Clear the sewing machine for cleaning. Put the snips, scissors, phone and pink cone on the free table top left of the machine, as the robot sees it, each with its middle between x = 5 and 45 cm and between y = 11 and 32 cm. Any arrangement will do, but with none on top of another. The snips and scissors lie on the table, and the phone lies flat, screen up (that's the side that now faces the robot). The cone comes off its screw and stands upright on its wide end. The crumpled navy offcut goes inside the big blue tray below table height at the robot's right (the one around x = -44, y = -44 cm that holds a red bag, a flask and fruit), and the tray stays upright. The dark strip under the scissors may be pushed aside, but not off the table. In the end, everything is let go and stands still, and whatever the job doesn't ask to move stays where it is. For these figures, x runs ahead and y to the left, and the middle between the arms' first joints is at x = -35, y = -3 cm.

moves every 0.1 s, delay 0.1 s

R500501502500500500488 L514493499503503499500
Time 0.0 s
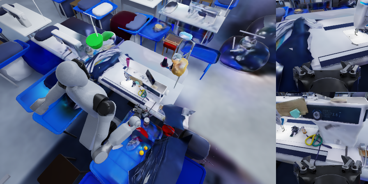C559 R516802391527557578594502466090e429760273 L379803483562559552565500424090e294752362

R500502505500501500489 L527487498505506498500
R499503506500501500492e509493493 L536482497506508497500
R499502505e511487489 L523488498504505498500e491498514
R497503504499500500488 L523488497504505498500e490497516
R498503505500501500489 L528487495505507499500
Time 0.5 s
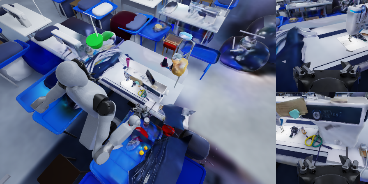C559 R516803393528557577593502464075e432758271 L390797483568553551558505418090e292753368

R498503507500501500492e509494495 L535483496506508498500
R499502504e511490492 L523488498504505498500
R497502504500499500489 L523488497504505498500
R498503505500500500489 L529486497506507498500e494504525
R499503507500501499492 L535481496507508497500e494506532
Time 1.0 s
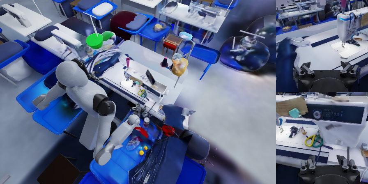C559 R515804396529557577593502463059e436756269 L404791482575547548548511413090e290756376

R499502504e511493494 L522489497503505498500
R499501505500500500489e514490492 L522489497504505498500
R498504505499500500489 L529486497505507498500
R498503506500501500492 L534483496506508498500
R498501504e510495496 L521489498504505499500
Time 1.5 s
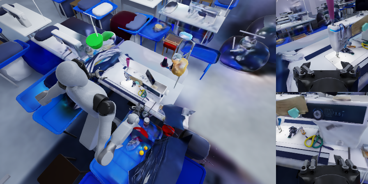C559 R515805398531557576593501462046e439755268 L418784482581540543539518410090e289760389

R499501504e513492494 L522489497504505498500e499503526
R498504505 L529486497505507498500e501505535
R498504507499501500500 L534484496506508498500
R499502504 L520491498504504498500
R498500505e514493495 L521491497504505498500
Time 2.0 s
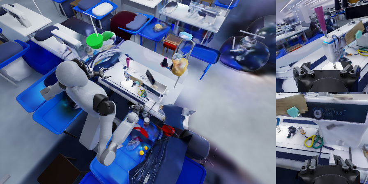C559 R514806400532557575592501461046e443754268 L431777480586534537530524408090e290763405

R499502505e517491494 L528488496505506498500e508506534
R498504506500500500500 L533484496506507498500e511507541
R499503504 L520491496503505499500
R499503506500501500500e512498499 L520491496505505499500
R500504508e516498499 L528489494508507500500
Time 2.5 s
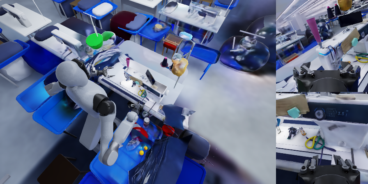C559 R515807403533557575591500459046e448754268 L443772479590529531522532408090e294766419

R497505508500501500500 L529487493509508499500
R498505509 L529487492510508500500
R498506512500502500500e515506504 L531488491512509501500
R499505510e518501502 L524489492510507500500
R497505510500501501500 L524490492510507500500
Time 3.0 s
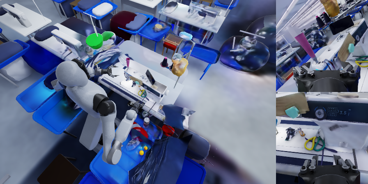C559 R513809408535557574590500457046e454756269 L458765476594524524509549413090e302770434

R499506511500502501500 L529489489512508501500
R499505510e515505504 L524490492509507500500
R499505510500502500500e518502503 L524490490509507500500
R498507511500502499500 L529489489512508500500
R497505510 L525489490509507500500
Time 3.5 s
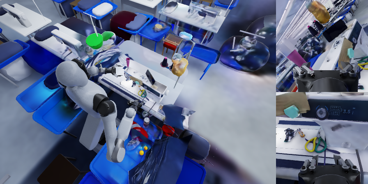C559 R513812413538557573589500454046e461759272 L471759471596522516497565424090e312771445

R498505510500502501500 L525491491509507500500
R499506512499503500500e516509509 L529490489512508500500
R498505511e520502506 L524492491510506500500
R497506511500501500500 L525493492510507501500
R499507512500502500500 L531495491513509502500
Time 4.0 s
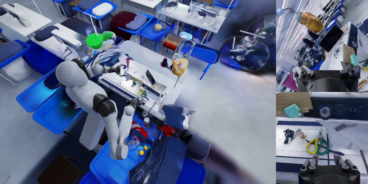C559 R512814418540557572587500451046e466763276 L483755467597521507487578438090e325772456

R499505509e513505507 L523495496510505500500
R499505510500502501500e516505508 L521499497511504501500
R498507513500502500500 L526501495515505503500
R497508516500502500500 L531500495517506503500
R498509515500503500500 L532502496517506503500
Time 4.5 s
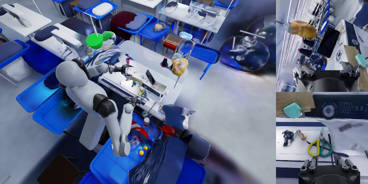C559 R511817424543557570585500448046e470769282 L497754465597524503479590462090e339770465

R498508515500503500500e511512515 L529504498516506503500
R498508512e516507513 L524504498513505502500
R498505510500501500500 L519505500511503502500
R499503505 L511504499506502501500
R499503505e512500505 L510502499505502501500
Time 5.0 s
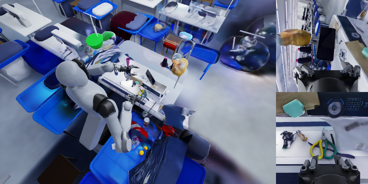C559 R510820430545557569583501444046e472774288 L508756465596528502473595485090e350766471

R500503504e516499505 L511502500506502501500
R500503505500501500500 L510501499505502501500
R500503504 L508503499504501501500
R499502503e511500505 L507502499504501501500
R500502502e514497504 L506502499503502501500
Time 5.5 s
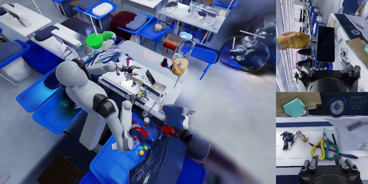C559 R510821432546557568582501443046e475775290 L512756465596529502471596493090e354765473

R500502503499501499500 L506501500503501501500
R500502503 L507502500504501501500
R499502503e509498503 L505501499
Re510496501 L502501500
hold
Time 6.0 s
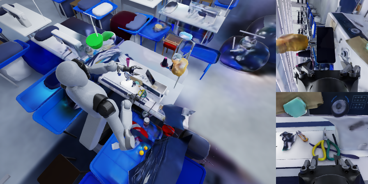C559 R510821433547557567582500443046e479775292 L514756465595530502470595497090e358764473

hold
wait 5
R506506507 L515505500
R512512515 L529510501
R514515519500499501500 L532511500
R514516519e512507517 L528510503
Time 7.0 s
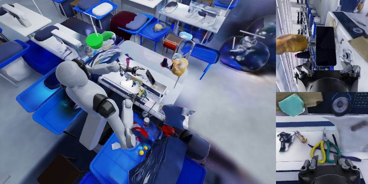C559 R514825438547557568582500443046e481777296 L523759465595530501470595498090e364765473

R511513513e512504513 L521507502
R507509509 L515506501
R503507506 L513504500
R502506505 L513503500
R500504503 L508502501
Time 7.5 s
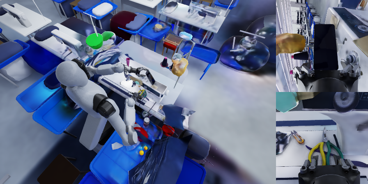C559 R517830443546558567582500443045e484779301 L532762465595530501470595497090e372765472

Re504498500 L502501501
R499500501501499500460e504497500 L500500501500501499460
R500500500500500500460 L500499500500501499460
R499501499500500500466 L499500502499500500460
R499501499500500500474 L499500502499499500460
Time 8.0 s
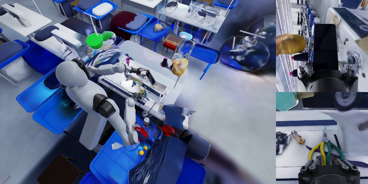C559 R517830443546557568582501443027e485779302 L533762465596530500470596498075e373765471

R499501500500500500474 L499500502500500500460
R499501500500500500474 L500500501500500500460
R498497497 L501496501
R496493495 L502493501
R495488493 L502487500
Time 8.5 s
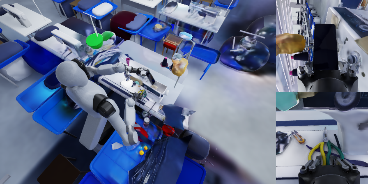C559 R516830442546558568582501443027e485778301 L532762465595530501470595497075e373765472

R496483494 L502481500
R497484495e509490494 L499476498
R498488497e510491496 L497471497
R497491499 L496468496500501496490
R497492500 L496478496
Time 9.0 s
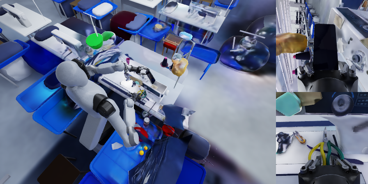C559 R515825439546558568582501443027e487775298 L531755465595530501470595497075e374763473

R498493499 L496490497
R500494499 L498488497
R501494499e509494499 L498488497
R500494499e510493499 L498489497
R499493500 L498489497
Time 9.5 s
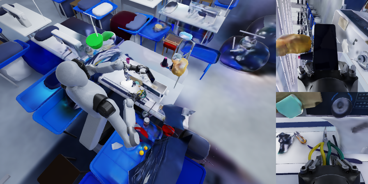C559 R514824438546558567582500443027e488773297 L530752464595530500470595497075e373762474

R499494501 L498489497
R500495501 L499491498
R500496501 L500494498
R501497501 L500496498
R501497500 L500496498
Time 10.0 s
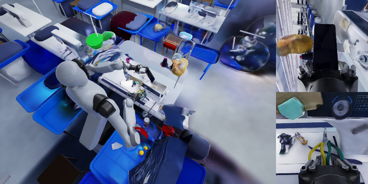C559 R513823438546557568582501443027e489772297 L529750464595530500470595497075e373762474

R501497500 L500496498
R501498501 L500497499
hold
hold
hold
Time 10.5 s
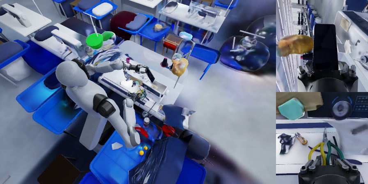C559 R513822438546557568582501443027e490772297 L529749463596529500471596497075e371762474

L485501501496498500490
L470501503491497500490
L463503503488497500490
L477502501493498499490
L477502500493498499490
Re507496501 L469502501490498499490
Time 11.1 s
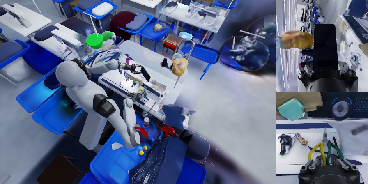C559 R514822438546557568582501443027e490772297 L516750464596528500472594481075e360766472

Re507496501 L463503504489497499490
L477502502493498499490
L477501501493498499490
L469501502489497499490
L463503504488497500490
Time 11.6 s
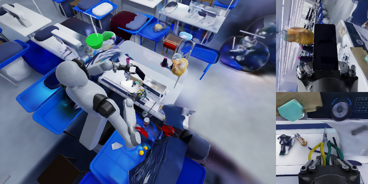C559 R514822438546557568582501443027e491771297 L499750465597526499476589461075e345770466

L477502501493498500490
L477503503493497499490e477507486
L470504503490497499490e468507481
L464507506488497500490
Re506496501 L478503504493498499490
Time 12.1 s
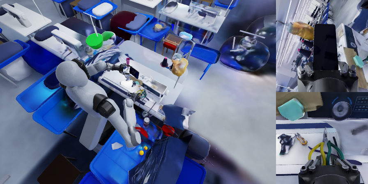C559 R514822438546557568582501443026e491771297 L485751466597525499479582447075e331772459

Re506496501 L478506506494497500490
L471509507490496500490
L468511510489494500490
L469513511490493501490
L469515512489492502490
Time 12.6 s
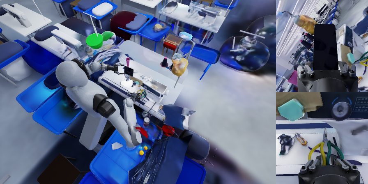C559 R514822438546557568582501443026e493770297 L470756470597524505486571431075e314770449

L472514512490492502490
L473516512491492502490
L473517514490492502490
L474518514491492502490e481499475
L474518516491492502490e483499474
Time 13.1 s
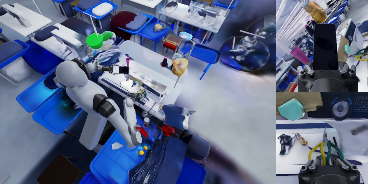C559 R514822438546557568582501443026e493770297 L456763477595528514495557418075e302767438

L473519515489492502490
L474518515490492502490
R485500499500494500490 L474518516491492502490
R471500498500488500490 L473519516490491502490
R466500498499487500490 L474519516490491502490
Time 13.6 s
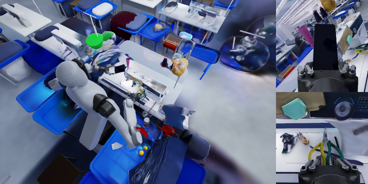C559 R509822437541557572587501450026e495767296 L444771484592533522505543410075e296766427

R466500498499488500490 L474520516490492502490
R463500498500487501490 L473521517489491502490
R465501497500487501490 L475521516490491502490
R465500498500487500490 L478522515490492502490
R463500500500486500490 L478525515489491502490e494496490
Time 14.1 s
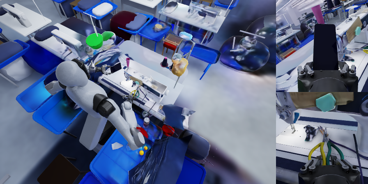C559 R490822436522557579596500473026e499759292 L431781492587541529520525405075e293766418

R467500500500488501490 L481523513491492502490e493494493
R469499503500487501490 L484521510492491505490
R465498507500485500490e501501502 L486519510492489507490
R472499506500488500490e498505502 L492511506495492505490
R473499510500494501490 L495510503495493504490e497492510
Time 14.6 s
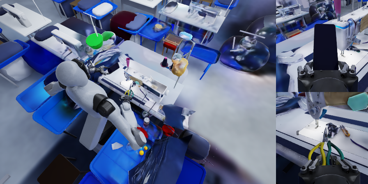C559 R475822437504557582600501494026e500759293 L423790497578551537534515407075e292764418

R470499514500497500490 L494514504494492505490e493484518
R465498517501497501490 L492516504494493506490
R467498520 L493516504494492506490
R470498523501498500490 L493517505494492507490e489458541
R471499525 L493518503494493507490e495463538
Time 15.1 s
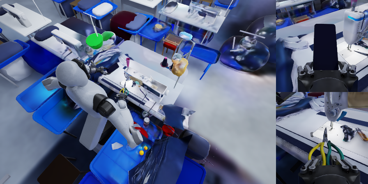C559 R459822446501557582600500499026e494772301 L419798501564564542549507413075e289753430

R483500515 L496511503497496504490
R483499516500499501490e500513521 L496512503496495504490
R479500521e499518529 L494516506494492505490e505485524
R472498527500498500490 L493518508495492506490
R482500516 L496511505497495504490
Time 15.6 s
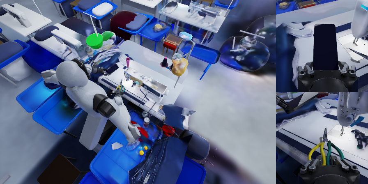C559 R449822455499558582600500500026e490781312 L416804503555572543558504419075e289745441

R488500519 L496512504496495503490e506491516
R486502526e498514533 L493515507495492505490e509490520
R480500532e498515540 L491518509494491507490
R488500520 L496511505497495504490
R492502521500501500490 L497511506497495503490
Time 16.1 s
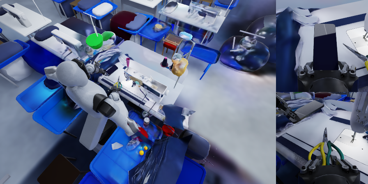C559 R442822466499557582600501501026e486789327 L413810505544579542567503426075e293743450

R494503529500503500490e495510535 L494516506495492505490e512500515
R491502536500504501490e495509543 L493518508494491506490e515501517
R496501522 L497510506497495503490
R496502522500501500490 L498513506497495502490
R498504529500503500490e499502534 L496519505496493503490
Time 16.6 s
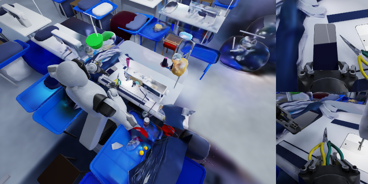C559 R439823480504557582600501495026e483792343 L411817507533586540576501435075e299744456

R498503533500504500490e501500539 L496521505495493504490e512502511
R499502523 L497514504496496503490e508492513
R498506516 L496514507498497502490
R499508513e510494518 L496517506498496502490
R499508512e515491519 L498518503498496502490
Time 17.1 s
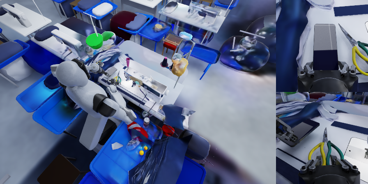C559 R438826491506557582600502492026e483792354 L410825509527589537581500441075e303745460

R502505511 L499514502498497501490e506494509
R501506507 L499512502498498500490e504488511
R498504506 L496509504499498501490
R497501504e512491512 L497507502
R498501504e515489514 L499506501
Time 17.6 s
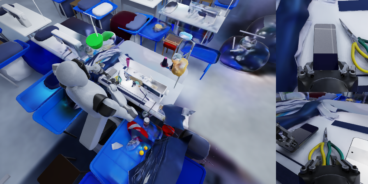C559 R438828494506558581600502492026e486790359 L409829509525590535582499443075e304745462

R501503504 L500506501e502491507
R500506503 L499508501e502489508
R499506503 L497507502
R498503503e507494509 L497506502
R498501502e508494508 L498503501
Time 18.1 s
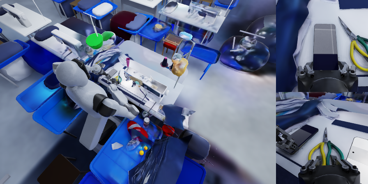C559 R438830495506557582600501492026e490787362 L410832509525590535582499443075e305743464

L499502501e501496503
L499502501e501496503
L498502501
L498502501
L498501501
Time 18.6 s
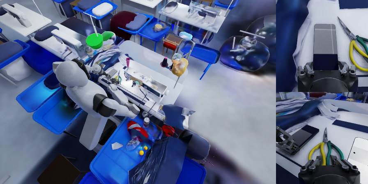C559 R438830495506557582600501492026e491786364 L410832509525590535582499443075e305742464

L499501501
hold
hold
R499500500500500500520 L500501500500500500514
R499500500500500500520 L500501500500500500512
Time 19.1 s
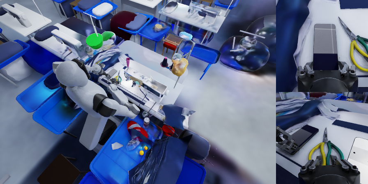C559 R438830495506557582600501492027e491786364 L409832510525590536583499444075e305742464

R500499500500500500517 L500500500500500500509
R500500500500500500505
hold
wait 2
R499493498 L498490496
R499486497 L496479494501501499500
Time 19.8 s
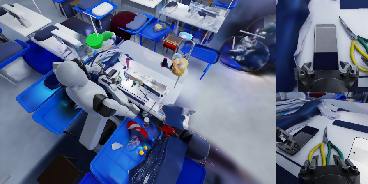C559 R438830495506558582600500492045e492786363 L409831509525590535583499444085e304740463

R498475489 L503469501508502494500
R499469481 L509466506513502490500
R508480475501500500500e520490484 L508473501511503490493
R518494473502501500500e526486476 L507478500509503492493
R524502473 L505480502508502493495
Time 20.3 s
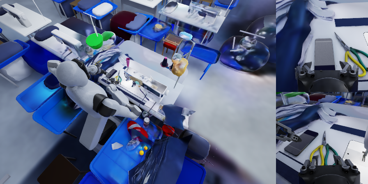C559 R443820486508556582600500491045e498783357 L412816512538578550581499441080e298732461

R522501474501500500500 L507480502508502493495
R524501474 L506480503509502493500
R524502475502500500500 L506481502509502493500
R527501479 L505482502508502493495
R529502480501501500500 L506481502508502493500
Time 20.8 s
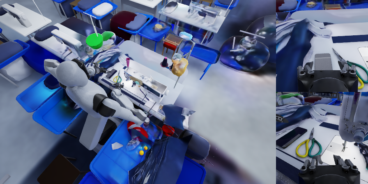C559 R456821474508554584600500491045e508775342 L416805515549562561579498438074e294727458

R531501482 L505482502508502493500
R531501484501500500500 L506482502508502493500
R533501485502500500500e507484470 L505482503509502493500
R533501486e504486471 L506482502509502493500
R534502486501502500500 L505483502508502493493
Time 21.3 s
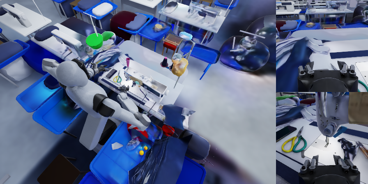C559 R472822467508552585600501490045e515766329 L419793518558543569577499436071e293724457

R536501489 L505481503508502493493
R535503490501501499500 L504482504508501493495
R537502493 L504483505508501493495
R538502496501501499500 L505483505508502493500
R537500499e501491489 L505485505508502494500
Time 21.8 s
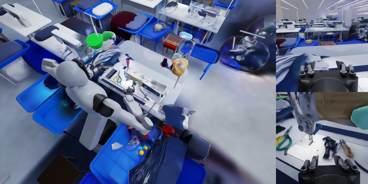C559 R491822464510550586599501488045e518758320 L423780521566521572574500433061e292724457

R524501499e499496492 L502492503505501497500
R520502498
R518502499
R520501500501501500500
R516499501
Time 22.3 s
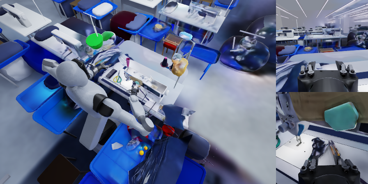C559 R499822464510549587599501488045e519755318 L423779522567518572573501432061e292725457

R513501500
R511500500
R509500500
R508500500
R508499500
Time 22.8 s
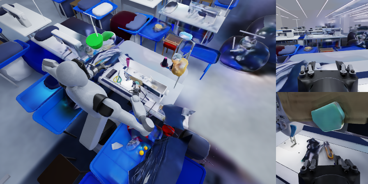C559 R504823464510549587599501488045e519754317 L423779522567518572573501432061e292725457

R509499500
R508499500
R505499500
R503499500
hold
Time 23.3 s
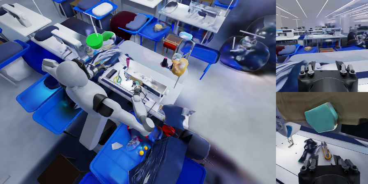C559 R506823464511549587599501487045e519755319 L423779522567518572574501432061e292725457

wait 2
R503504511
R504509522501500499500
R503512526
R503515525
R503512519
R502510512
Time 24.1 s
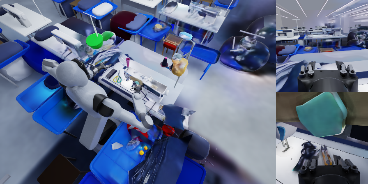C559 R508828476511548587599500487045e518761326 L423779522567518572574501432061e292725457

R501509506
R499508504
R499505502
R499502501e496505500
R499501501500500500460e497504499
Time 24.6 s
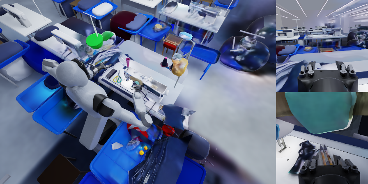C559 R508830478511548587599500487045e517763329 L423779522567518572574501432061e292725457

R499501500500500501460
R499501499500500500467
R499501499500500500479
R499501500500500500479
R499501500500500500479
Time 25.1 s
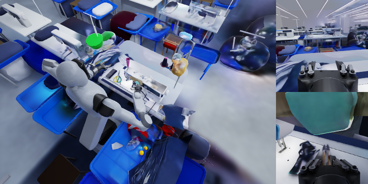C559 R508830478511548587599500487021e517763328 L423779522567518572574501432061e292725457

R498495495
R498489491
R498480486
R497473483
R497481490
R497492498
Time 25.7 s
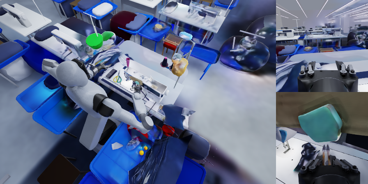C559 R507822472511548587599500487021e518759323 L423779522567518572574501432061e292725457

hold
hold
hold
R486500497
R471500494
R460500493
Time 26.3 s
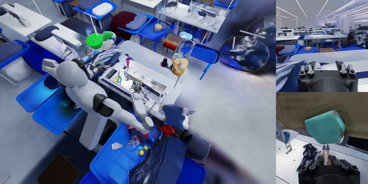C559 R501822470512548587599500486021e517760322 L423779522567518572574501432061e292725457

R459500493
R460500494
R460501493
R460501494e487516498
R460501494e485518499
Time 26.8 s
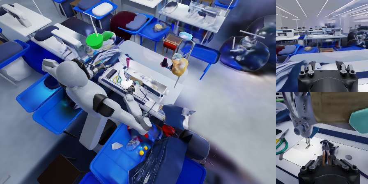C559 R484822466512548587599499487021e513765322 L423779522567518572574501432061e292725457

R461499494
R462499500
R460500506
R462499508500500501490
R466500514500501501490e476528518
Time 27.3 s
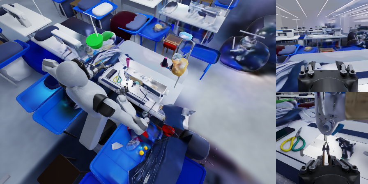C559 R466822466512548587599500486021e505775326 L423779522567518572574501432061e292725457

R469500521500502501490e471531523
R473500524
R478500527500502500490
R480501530500503500490
R481500531
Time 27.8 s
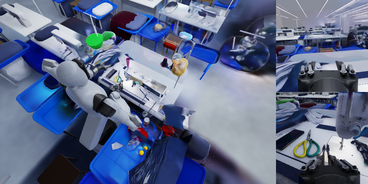C559 R450822479515548586598501482021e491787340 L423779522567518572574501432061e292725457

R487502533500503499490
R494502536500504499490
R495502536500504500490
R504502535500505500490
R510503535500506499490
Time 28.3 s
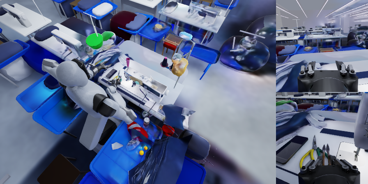C559 R446822495520548585597501476021e482792356 L423779522567518572574501432061e292725457

R515503535500507499490
R515503535500506500490
R517504534500506500490e497492535
R517504534500506500490e499490535
R515509531500503499490
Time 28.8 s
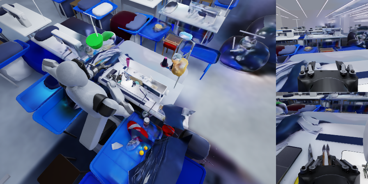C559 R453824513530548582594501465021e476791370 L423779522567518572574501432061e292725457

R512516527
R510518517
R506513510
R502506505e505495508
R500501502e506495506
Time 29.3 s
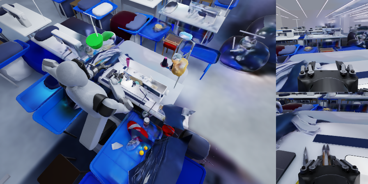C559 R456830521530548582594502465021e475789378 L423779522567518572574501432061e292725457

R501500500500500499525
R501500500500500499525
R501500501500500500521
R501500501500500500506
hold
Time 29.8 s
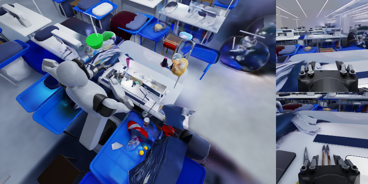C559 R456830521531548582594501465045e477788379 L423779522567518572574501432061e292725457

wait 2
R499493499
R498486497
R496476490
R493470484e511498494
R493479488e511496497
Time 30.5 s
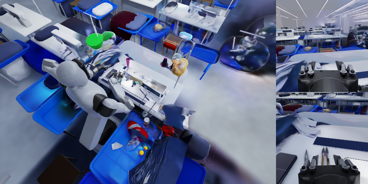C559 R456823517531549582593501464045e479788377 L423779522567518572574501432061e292725457

R488490483500496500507
R485499472500494499507
R482502467500493500505
R480501467500492500508
R480499468500492500507
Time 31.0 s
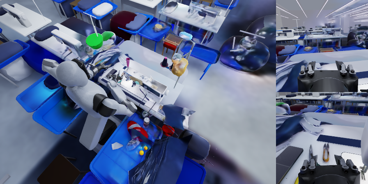C559 R450820504524548585596500473054e486788368 L423779522567518572574501432061e292725457

R480500468500492500500
R482500467501492500509
R486501465500491500508
R487501466500491501506
R498500472501497500505 L510495489501505498500
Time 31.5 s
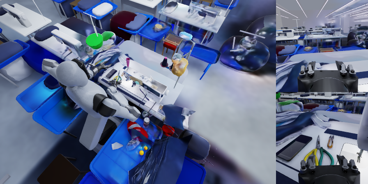C559 R444821486511547588599500487066e494786353 L424779521568517572573501431061e292725456

R506502475501502500500 L520489478502510497500
R509503477501504500500e497503475 L522488474501512497500
R517503482501508500500e492506478 L523487473501512497500
R524503486501511500500 L522485475502512497500
R527501489501512500500 L523485474503512496500
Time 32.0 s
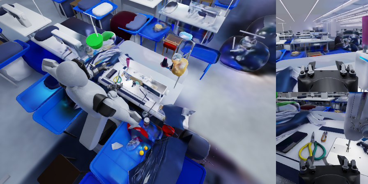C559 R452822477523545586597500475069e494787343 L435773508582511556557500418061e293725457

R530502490501512500500 L523485475503512496500
R533503492501512500500 L525486475502512496500
R535504492501512499500e490505489 L523487478502512497500
R535504492501511499500e490505488 L526489482503510495500
R534505491501510500500 L530490486503508493500e512535502
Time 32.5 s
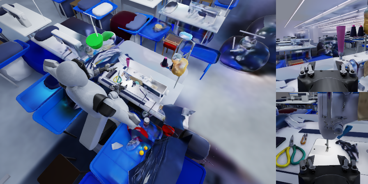C559 R467823474538543582590500457069e492788339 L447767497592504540540501408061e295730458

R533503492501509500500 L530493487502507493500e514538501
R522503494500506499500 L517496494501504496500
R516503495500503499500 L514499497501503496500
R516503495501502500500 L517498497502503496500
R518502495 L517499497501503496500
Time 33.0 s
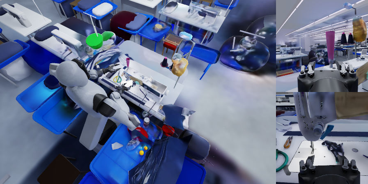C559 R479824472546541579586501449069e492788336 L459765493595493531532500405061e300742459

R514502496500502500500e498500492 L513499497501502497500
R511501496e496501494 L510499498501502498500
R507502497 L509499498501502498500
R507501498 L507499499
R506501498500501499500 L507500498500501498500
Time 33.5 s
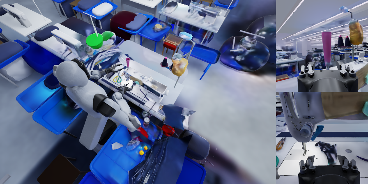C559 R485825471547541578585501448069e493787333 L464764492595489528528500404061e305749460

R506501498 L506499498
R506501498 L506500498501501499500
R506501497 L506499498
R504501498 L504500499
hold
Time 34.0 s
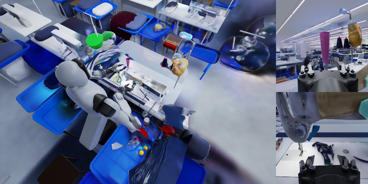C559 R487825471548540578585500447069e493786333 L467764491595487527528501404061e307751460

hold
hold
R506504508500501501500
R513508517
R517508523 L514498503500501499500
R518509522 L528495507
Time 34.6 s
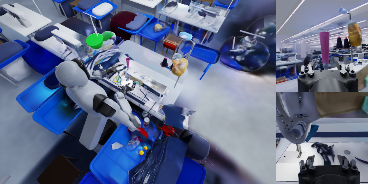C559 R490828476548541577585501447069e493787336 L469764492596487527527501404061e310753461

R513508517 L533493510
R509506511e493505508 L532493510
R504506507e493505504 L526495508
R503507503 L519496506e518514501
R501504501 L509499503e509509498
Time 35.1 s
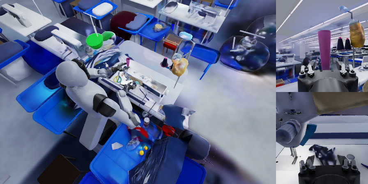C559 R495831482549541577584501446069e491788340 L484762496596486526526501404061e320761464

L502499502
R500501501500501500494 L499501502500500500494
R500501501500501500494 L500501501500500500494
R500502500500500500488 L499500501500499500488
R500502499500500500488 L499500500500500500488
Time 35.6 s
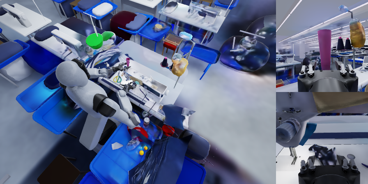C559 R495831482549540577584501446062e491788340 L484762497595486527527501404053e322762463

R500502499500500500488 L500499499500500500488
R499502499500500500488 L500499500500500500488
R499502500499500500488 L500499500500500500488
R499502500499500500488 L500499500500500500488
R499501499500500500494 L500500500500500500488
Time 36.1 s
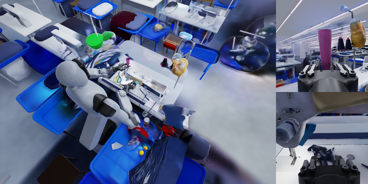C559 R495831482549540577584501446051e491788340 L484762496595486526527501404032e322762463

R499501499500500500494 L500500500500500500488
R499501500500500500494 L500500500500500500488
R499501500500500500504 L500500500500500500488
L500500500500500500494
L500500500500500500494
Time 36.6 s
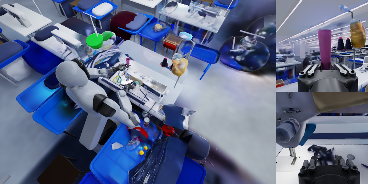C559 R495831482550540577584501446051e491788340 L484762496595486526527501404024e322762463

R494499497 L500494500500500500494
R489497494 L500489500500500500504
R486495493 L500480500
R487493494 L500473500
R489492495 L500472500
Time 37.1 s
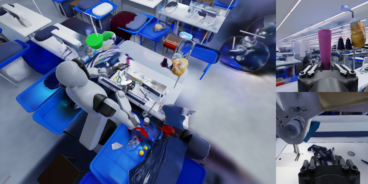C559 R490831479549541577584501446051e490789339 L484756496596487526527500404025e321761464

R495493498 L500488500
R496491499 L499491501503499501500
R495490498 L498491502505498502500
R494490498 L498489502505498501500
R496490498 L499491501504498501500
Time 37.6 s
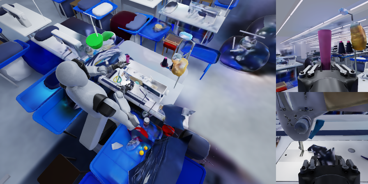C559 R486830476549542577584501446051e489789337 L483751497595488528529506404025e321759466

R497490499 L499493501503498501500
R498491499 L499492501503499501500
R498491499 L499493501504499501500
R498491499 L498492502504498501500e499501499
R500492500 L499496501
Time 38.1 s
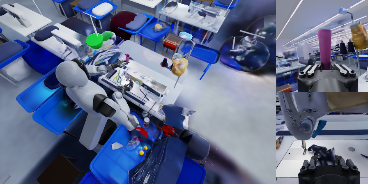C559 R484829475549541577584501446051e488790336 L483748497595488530531512406025e320758466

R502493502 L500497500
R503493502
R503493502
R503494502
R502496501
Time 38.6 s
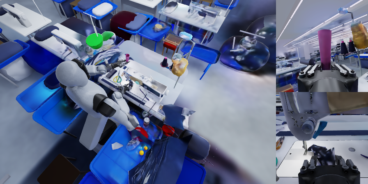C559 R484828475549541577584501446051e488790336 L482748497595488530531513406025e320758466

R502497501
R501498500
hold
hold
hold
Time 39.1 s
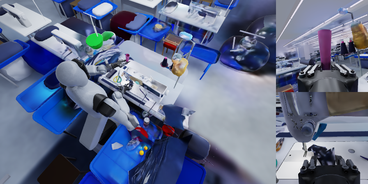C559 R484827475549540577584501446051e489789335 L483748497595488530531513406025e320757466

hold
R504498486499501501500 L494501506506498504500
R509495472498502501500 L488502513512496507500
R506497476 L489500512510497506500
R504496476499502502500 L490501511509497506500
R507495469498502502500 L487500513512497508500
R506496476 L489500512510497506500
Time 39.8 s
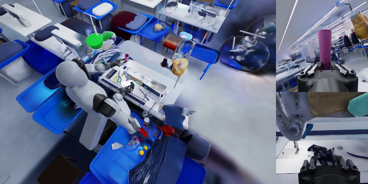C559 R489825462552543574582501443051e491786326 L477749503594495534534534413025e316752466

R505495476499502502500e498494478 L490500511510497506500
R507495470498503502500e497492473 L488502513512496508500
R505497475498502501500 L489499512510497506500
R505496476498502502500 L490500511510497506500
R507495470498502502500 L487503514512496508500e492493498
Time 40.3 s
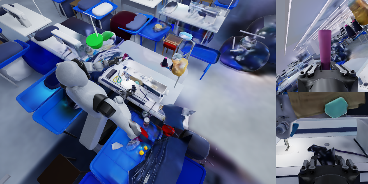C559 R493822449553547570580501439051e494780315 L471749509592499539534554423025e312747467

R506495476 L490501511509497506500e493496497
R505497475499502502500 L490502511509497506500
R506496469498503502500 L488504513513496508500
R505497476 L490504511510497506500
R503497476499501502500e500485479 L490503511509497506500
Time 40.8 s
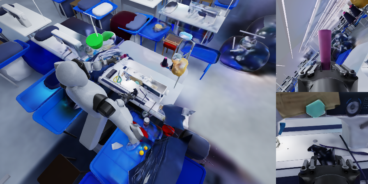C559 R498820436555549567577500436051e497772304 L465750515589502545530571437025e309743466

R504498468498502502500e501479474 L488505514512496508500
R502499475 L491504511509497506500
R500499475498501502500 L492505510509499507500
R500500468498502502500 L491506512512499510500
R499500474 L492505512509498508500
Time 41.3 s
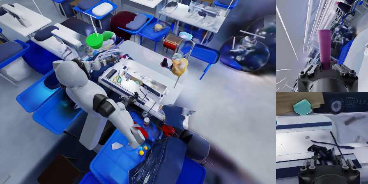C559 R500819420556553564575500434051e500760294 L460753521587506550520587455025e306739466

R496502475498499502500 L493506510508499508500
R495503469498498502500 L492507511511500510500
R494504475498498501500 L492505511509499508500
R492505475498497502500 L492507511509499508500
R490506469498497502500 L492508511511499510500
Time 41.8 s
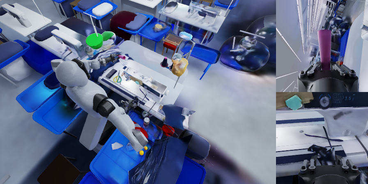C559 R499820407554555564577500436051e505745289 L457755525585511552506595471025e305736466

R491507474498498501500e504474491 L493507511508499508500e498499498
R489508474498498502500e503477493 L494507510509500508500e498500498
R489507469498497502500 L492509512511499510500
R491507475498497502500 L493508509508499508500
R489508475497498502500 L493507510509499508500
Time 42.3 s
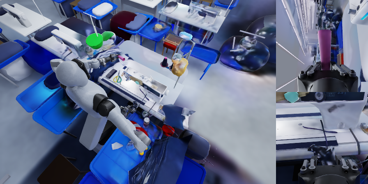C559 R496822394550558564579500439051e509731287 L454758529583515554491599487025e304735466

R488508469497498502500 L492509512511499511500
R489508474498498502500 L493509510508499508500
R489510474498498502500 L493507510509499508500
R488513469497497502500 L492510512512499511500
R490512474497497501500 L493507511508499508500
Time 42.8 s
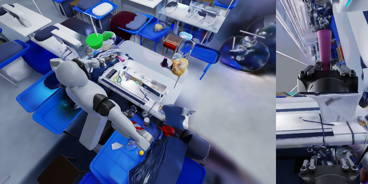C559 R491826380546561564581501441051e512724288 L451762533580518558474596505025e304733467

R490512475498498501500 L493508511508499508500
R487514470498498502500 L491510512512499510500
R489514474497498502500 L492509510508499508500
R489515475497498501500 L493510510508499508500
R487516473 L493509512512499510500e501504499
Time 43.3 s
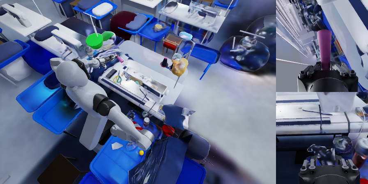C559 R488830370544563565583501444051e512722288 L449765536577520561461590520025e304733467

R489515475e491502491 L493510510508499508500e500505499
R489517476 L494510508507499508500
R488520476 L494511510511499511500
R490518479 L496510507508499508500
R489519480 L495510507508499507500
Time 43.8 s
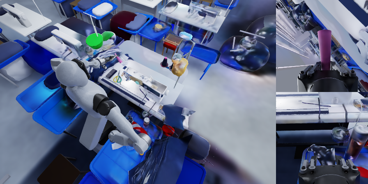C559 R482839358544563564583500444051e506726282 L446770540572521566446577535025e305734467

R485523478 L494511509511499510500
R488520480e481507486 L495510508508499508500
R488520481e479506485 L495511508508499508500
R488524479 L493516511511499511500
R490520481 L495515509508499508500e503508499
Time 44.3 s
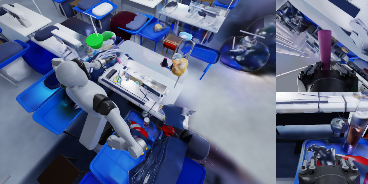C559 R477849350543563564583501444051e498731276 L444774543569521570435560546025e307735468

R489520482 L495518509508499508500e504511499
R485524481e473509486 L493524511511499510500
R488521483e475506487 L493521510508499508500
R491520481 L494524508508499509500
R488524480 L495526509511499511500
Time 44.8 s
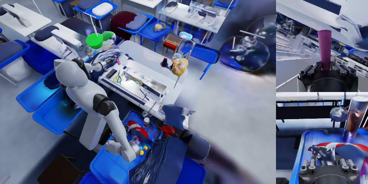C559 R472858341543563564583500444051e487736271 L442782547565518573427541555025e310739469

R489521483 L495524507507499508500
R489522484e473506491 L495525508509498508500
R488526483e465509489 L495529510513498511500e510518499
R493518484 L496526505507499508500e506515497
R495518487 L493524507507498509500
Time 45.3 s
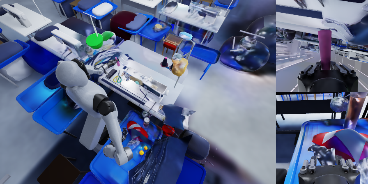C559 R467869334543564564583500444051e473742267 L441795549562516577422520559025e314745470

R492523488 L494525510512499512500
R492531484 L496535506509500510500
R496534484 L495536505505499507500
R499526489 L496527504503499504500e506516495
R502516493 L497518503e503513494
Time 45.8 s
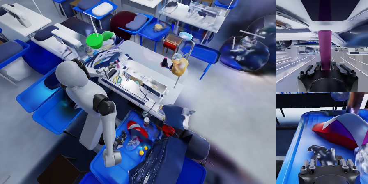C559 R464882329543564564583501444051e456747265 L440807551560513579420500560025e318751469

R501507498499500500519 L496509504500499501527
R500502499499500501519 L497503503500499501527
R499501499500500501514 L498501502500499500519
L498501502
R498501499 L498501501
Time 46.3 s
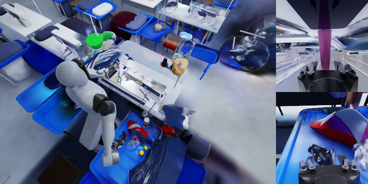C559 R465884329543564564583500444069e453748265 L440809552559514579420500560050e319753468

R498501500 L498501502
L498501502
R496486496 L488490489
R494471493 L479479475
R494456491497500502500e497451483 L478466469
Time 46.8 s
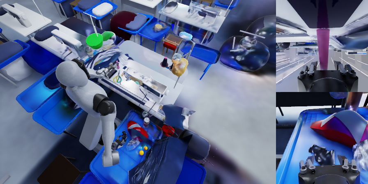C559 R463879327542564564583500444069e454743263 L434805548558513581419499558050e315750467

R495447494495500503500e500439483 L482458469
R499464498498500502500 L492472481
R501487503 L500490491e493498495
R502498502 L501500497e497503496
L501500498
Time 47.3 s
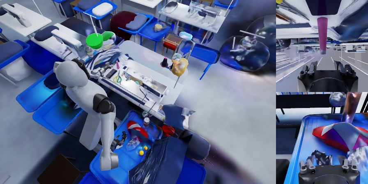C559 R462865325540568561583501444069e455729259 L430794541558514580419499559050e306743465

L502499498
L502500498
L502500498
hold
hold
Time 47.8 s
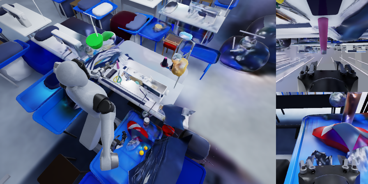C559 R462865325540568561583501444069e455729259 L430794540559514580419500559050e306743464

hold
hold
hold
hold
hold
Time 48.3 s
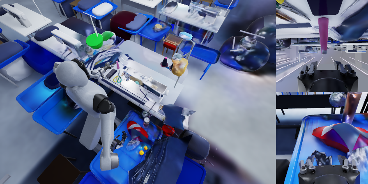C559 R462865325540568561583501444069e455729259 L430794540559514580419500559050e306743464

hold
hold
hold
hold
hold
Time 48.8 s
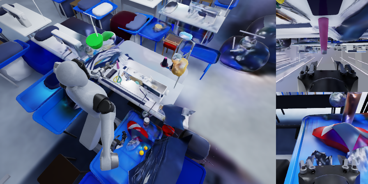C559 R462865325540568561583501444069e455729259 L430794540559514580419500559050e306743464

hold
hold
hold
hold
hold
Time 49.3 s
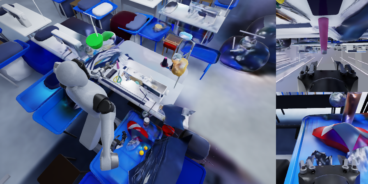C559 R462865325540568561583501444069e455729259 L430794540559514580419500559050e306743464

done
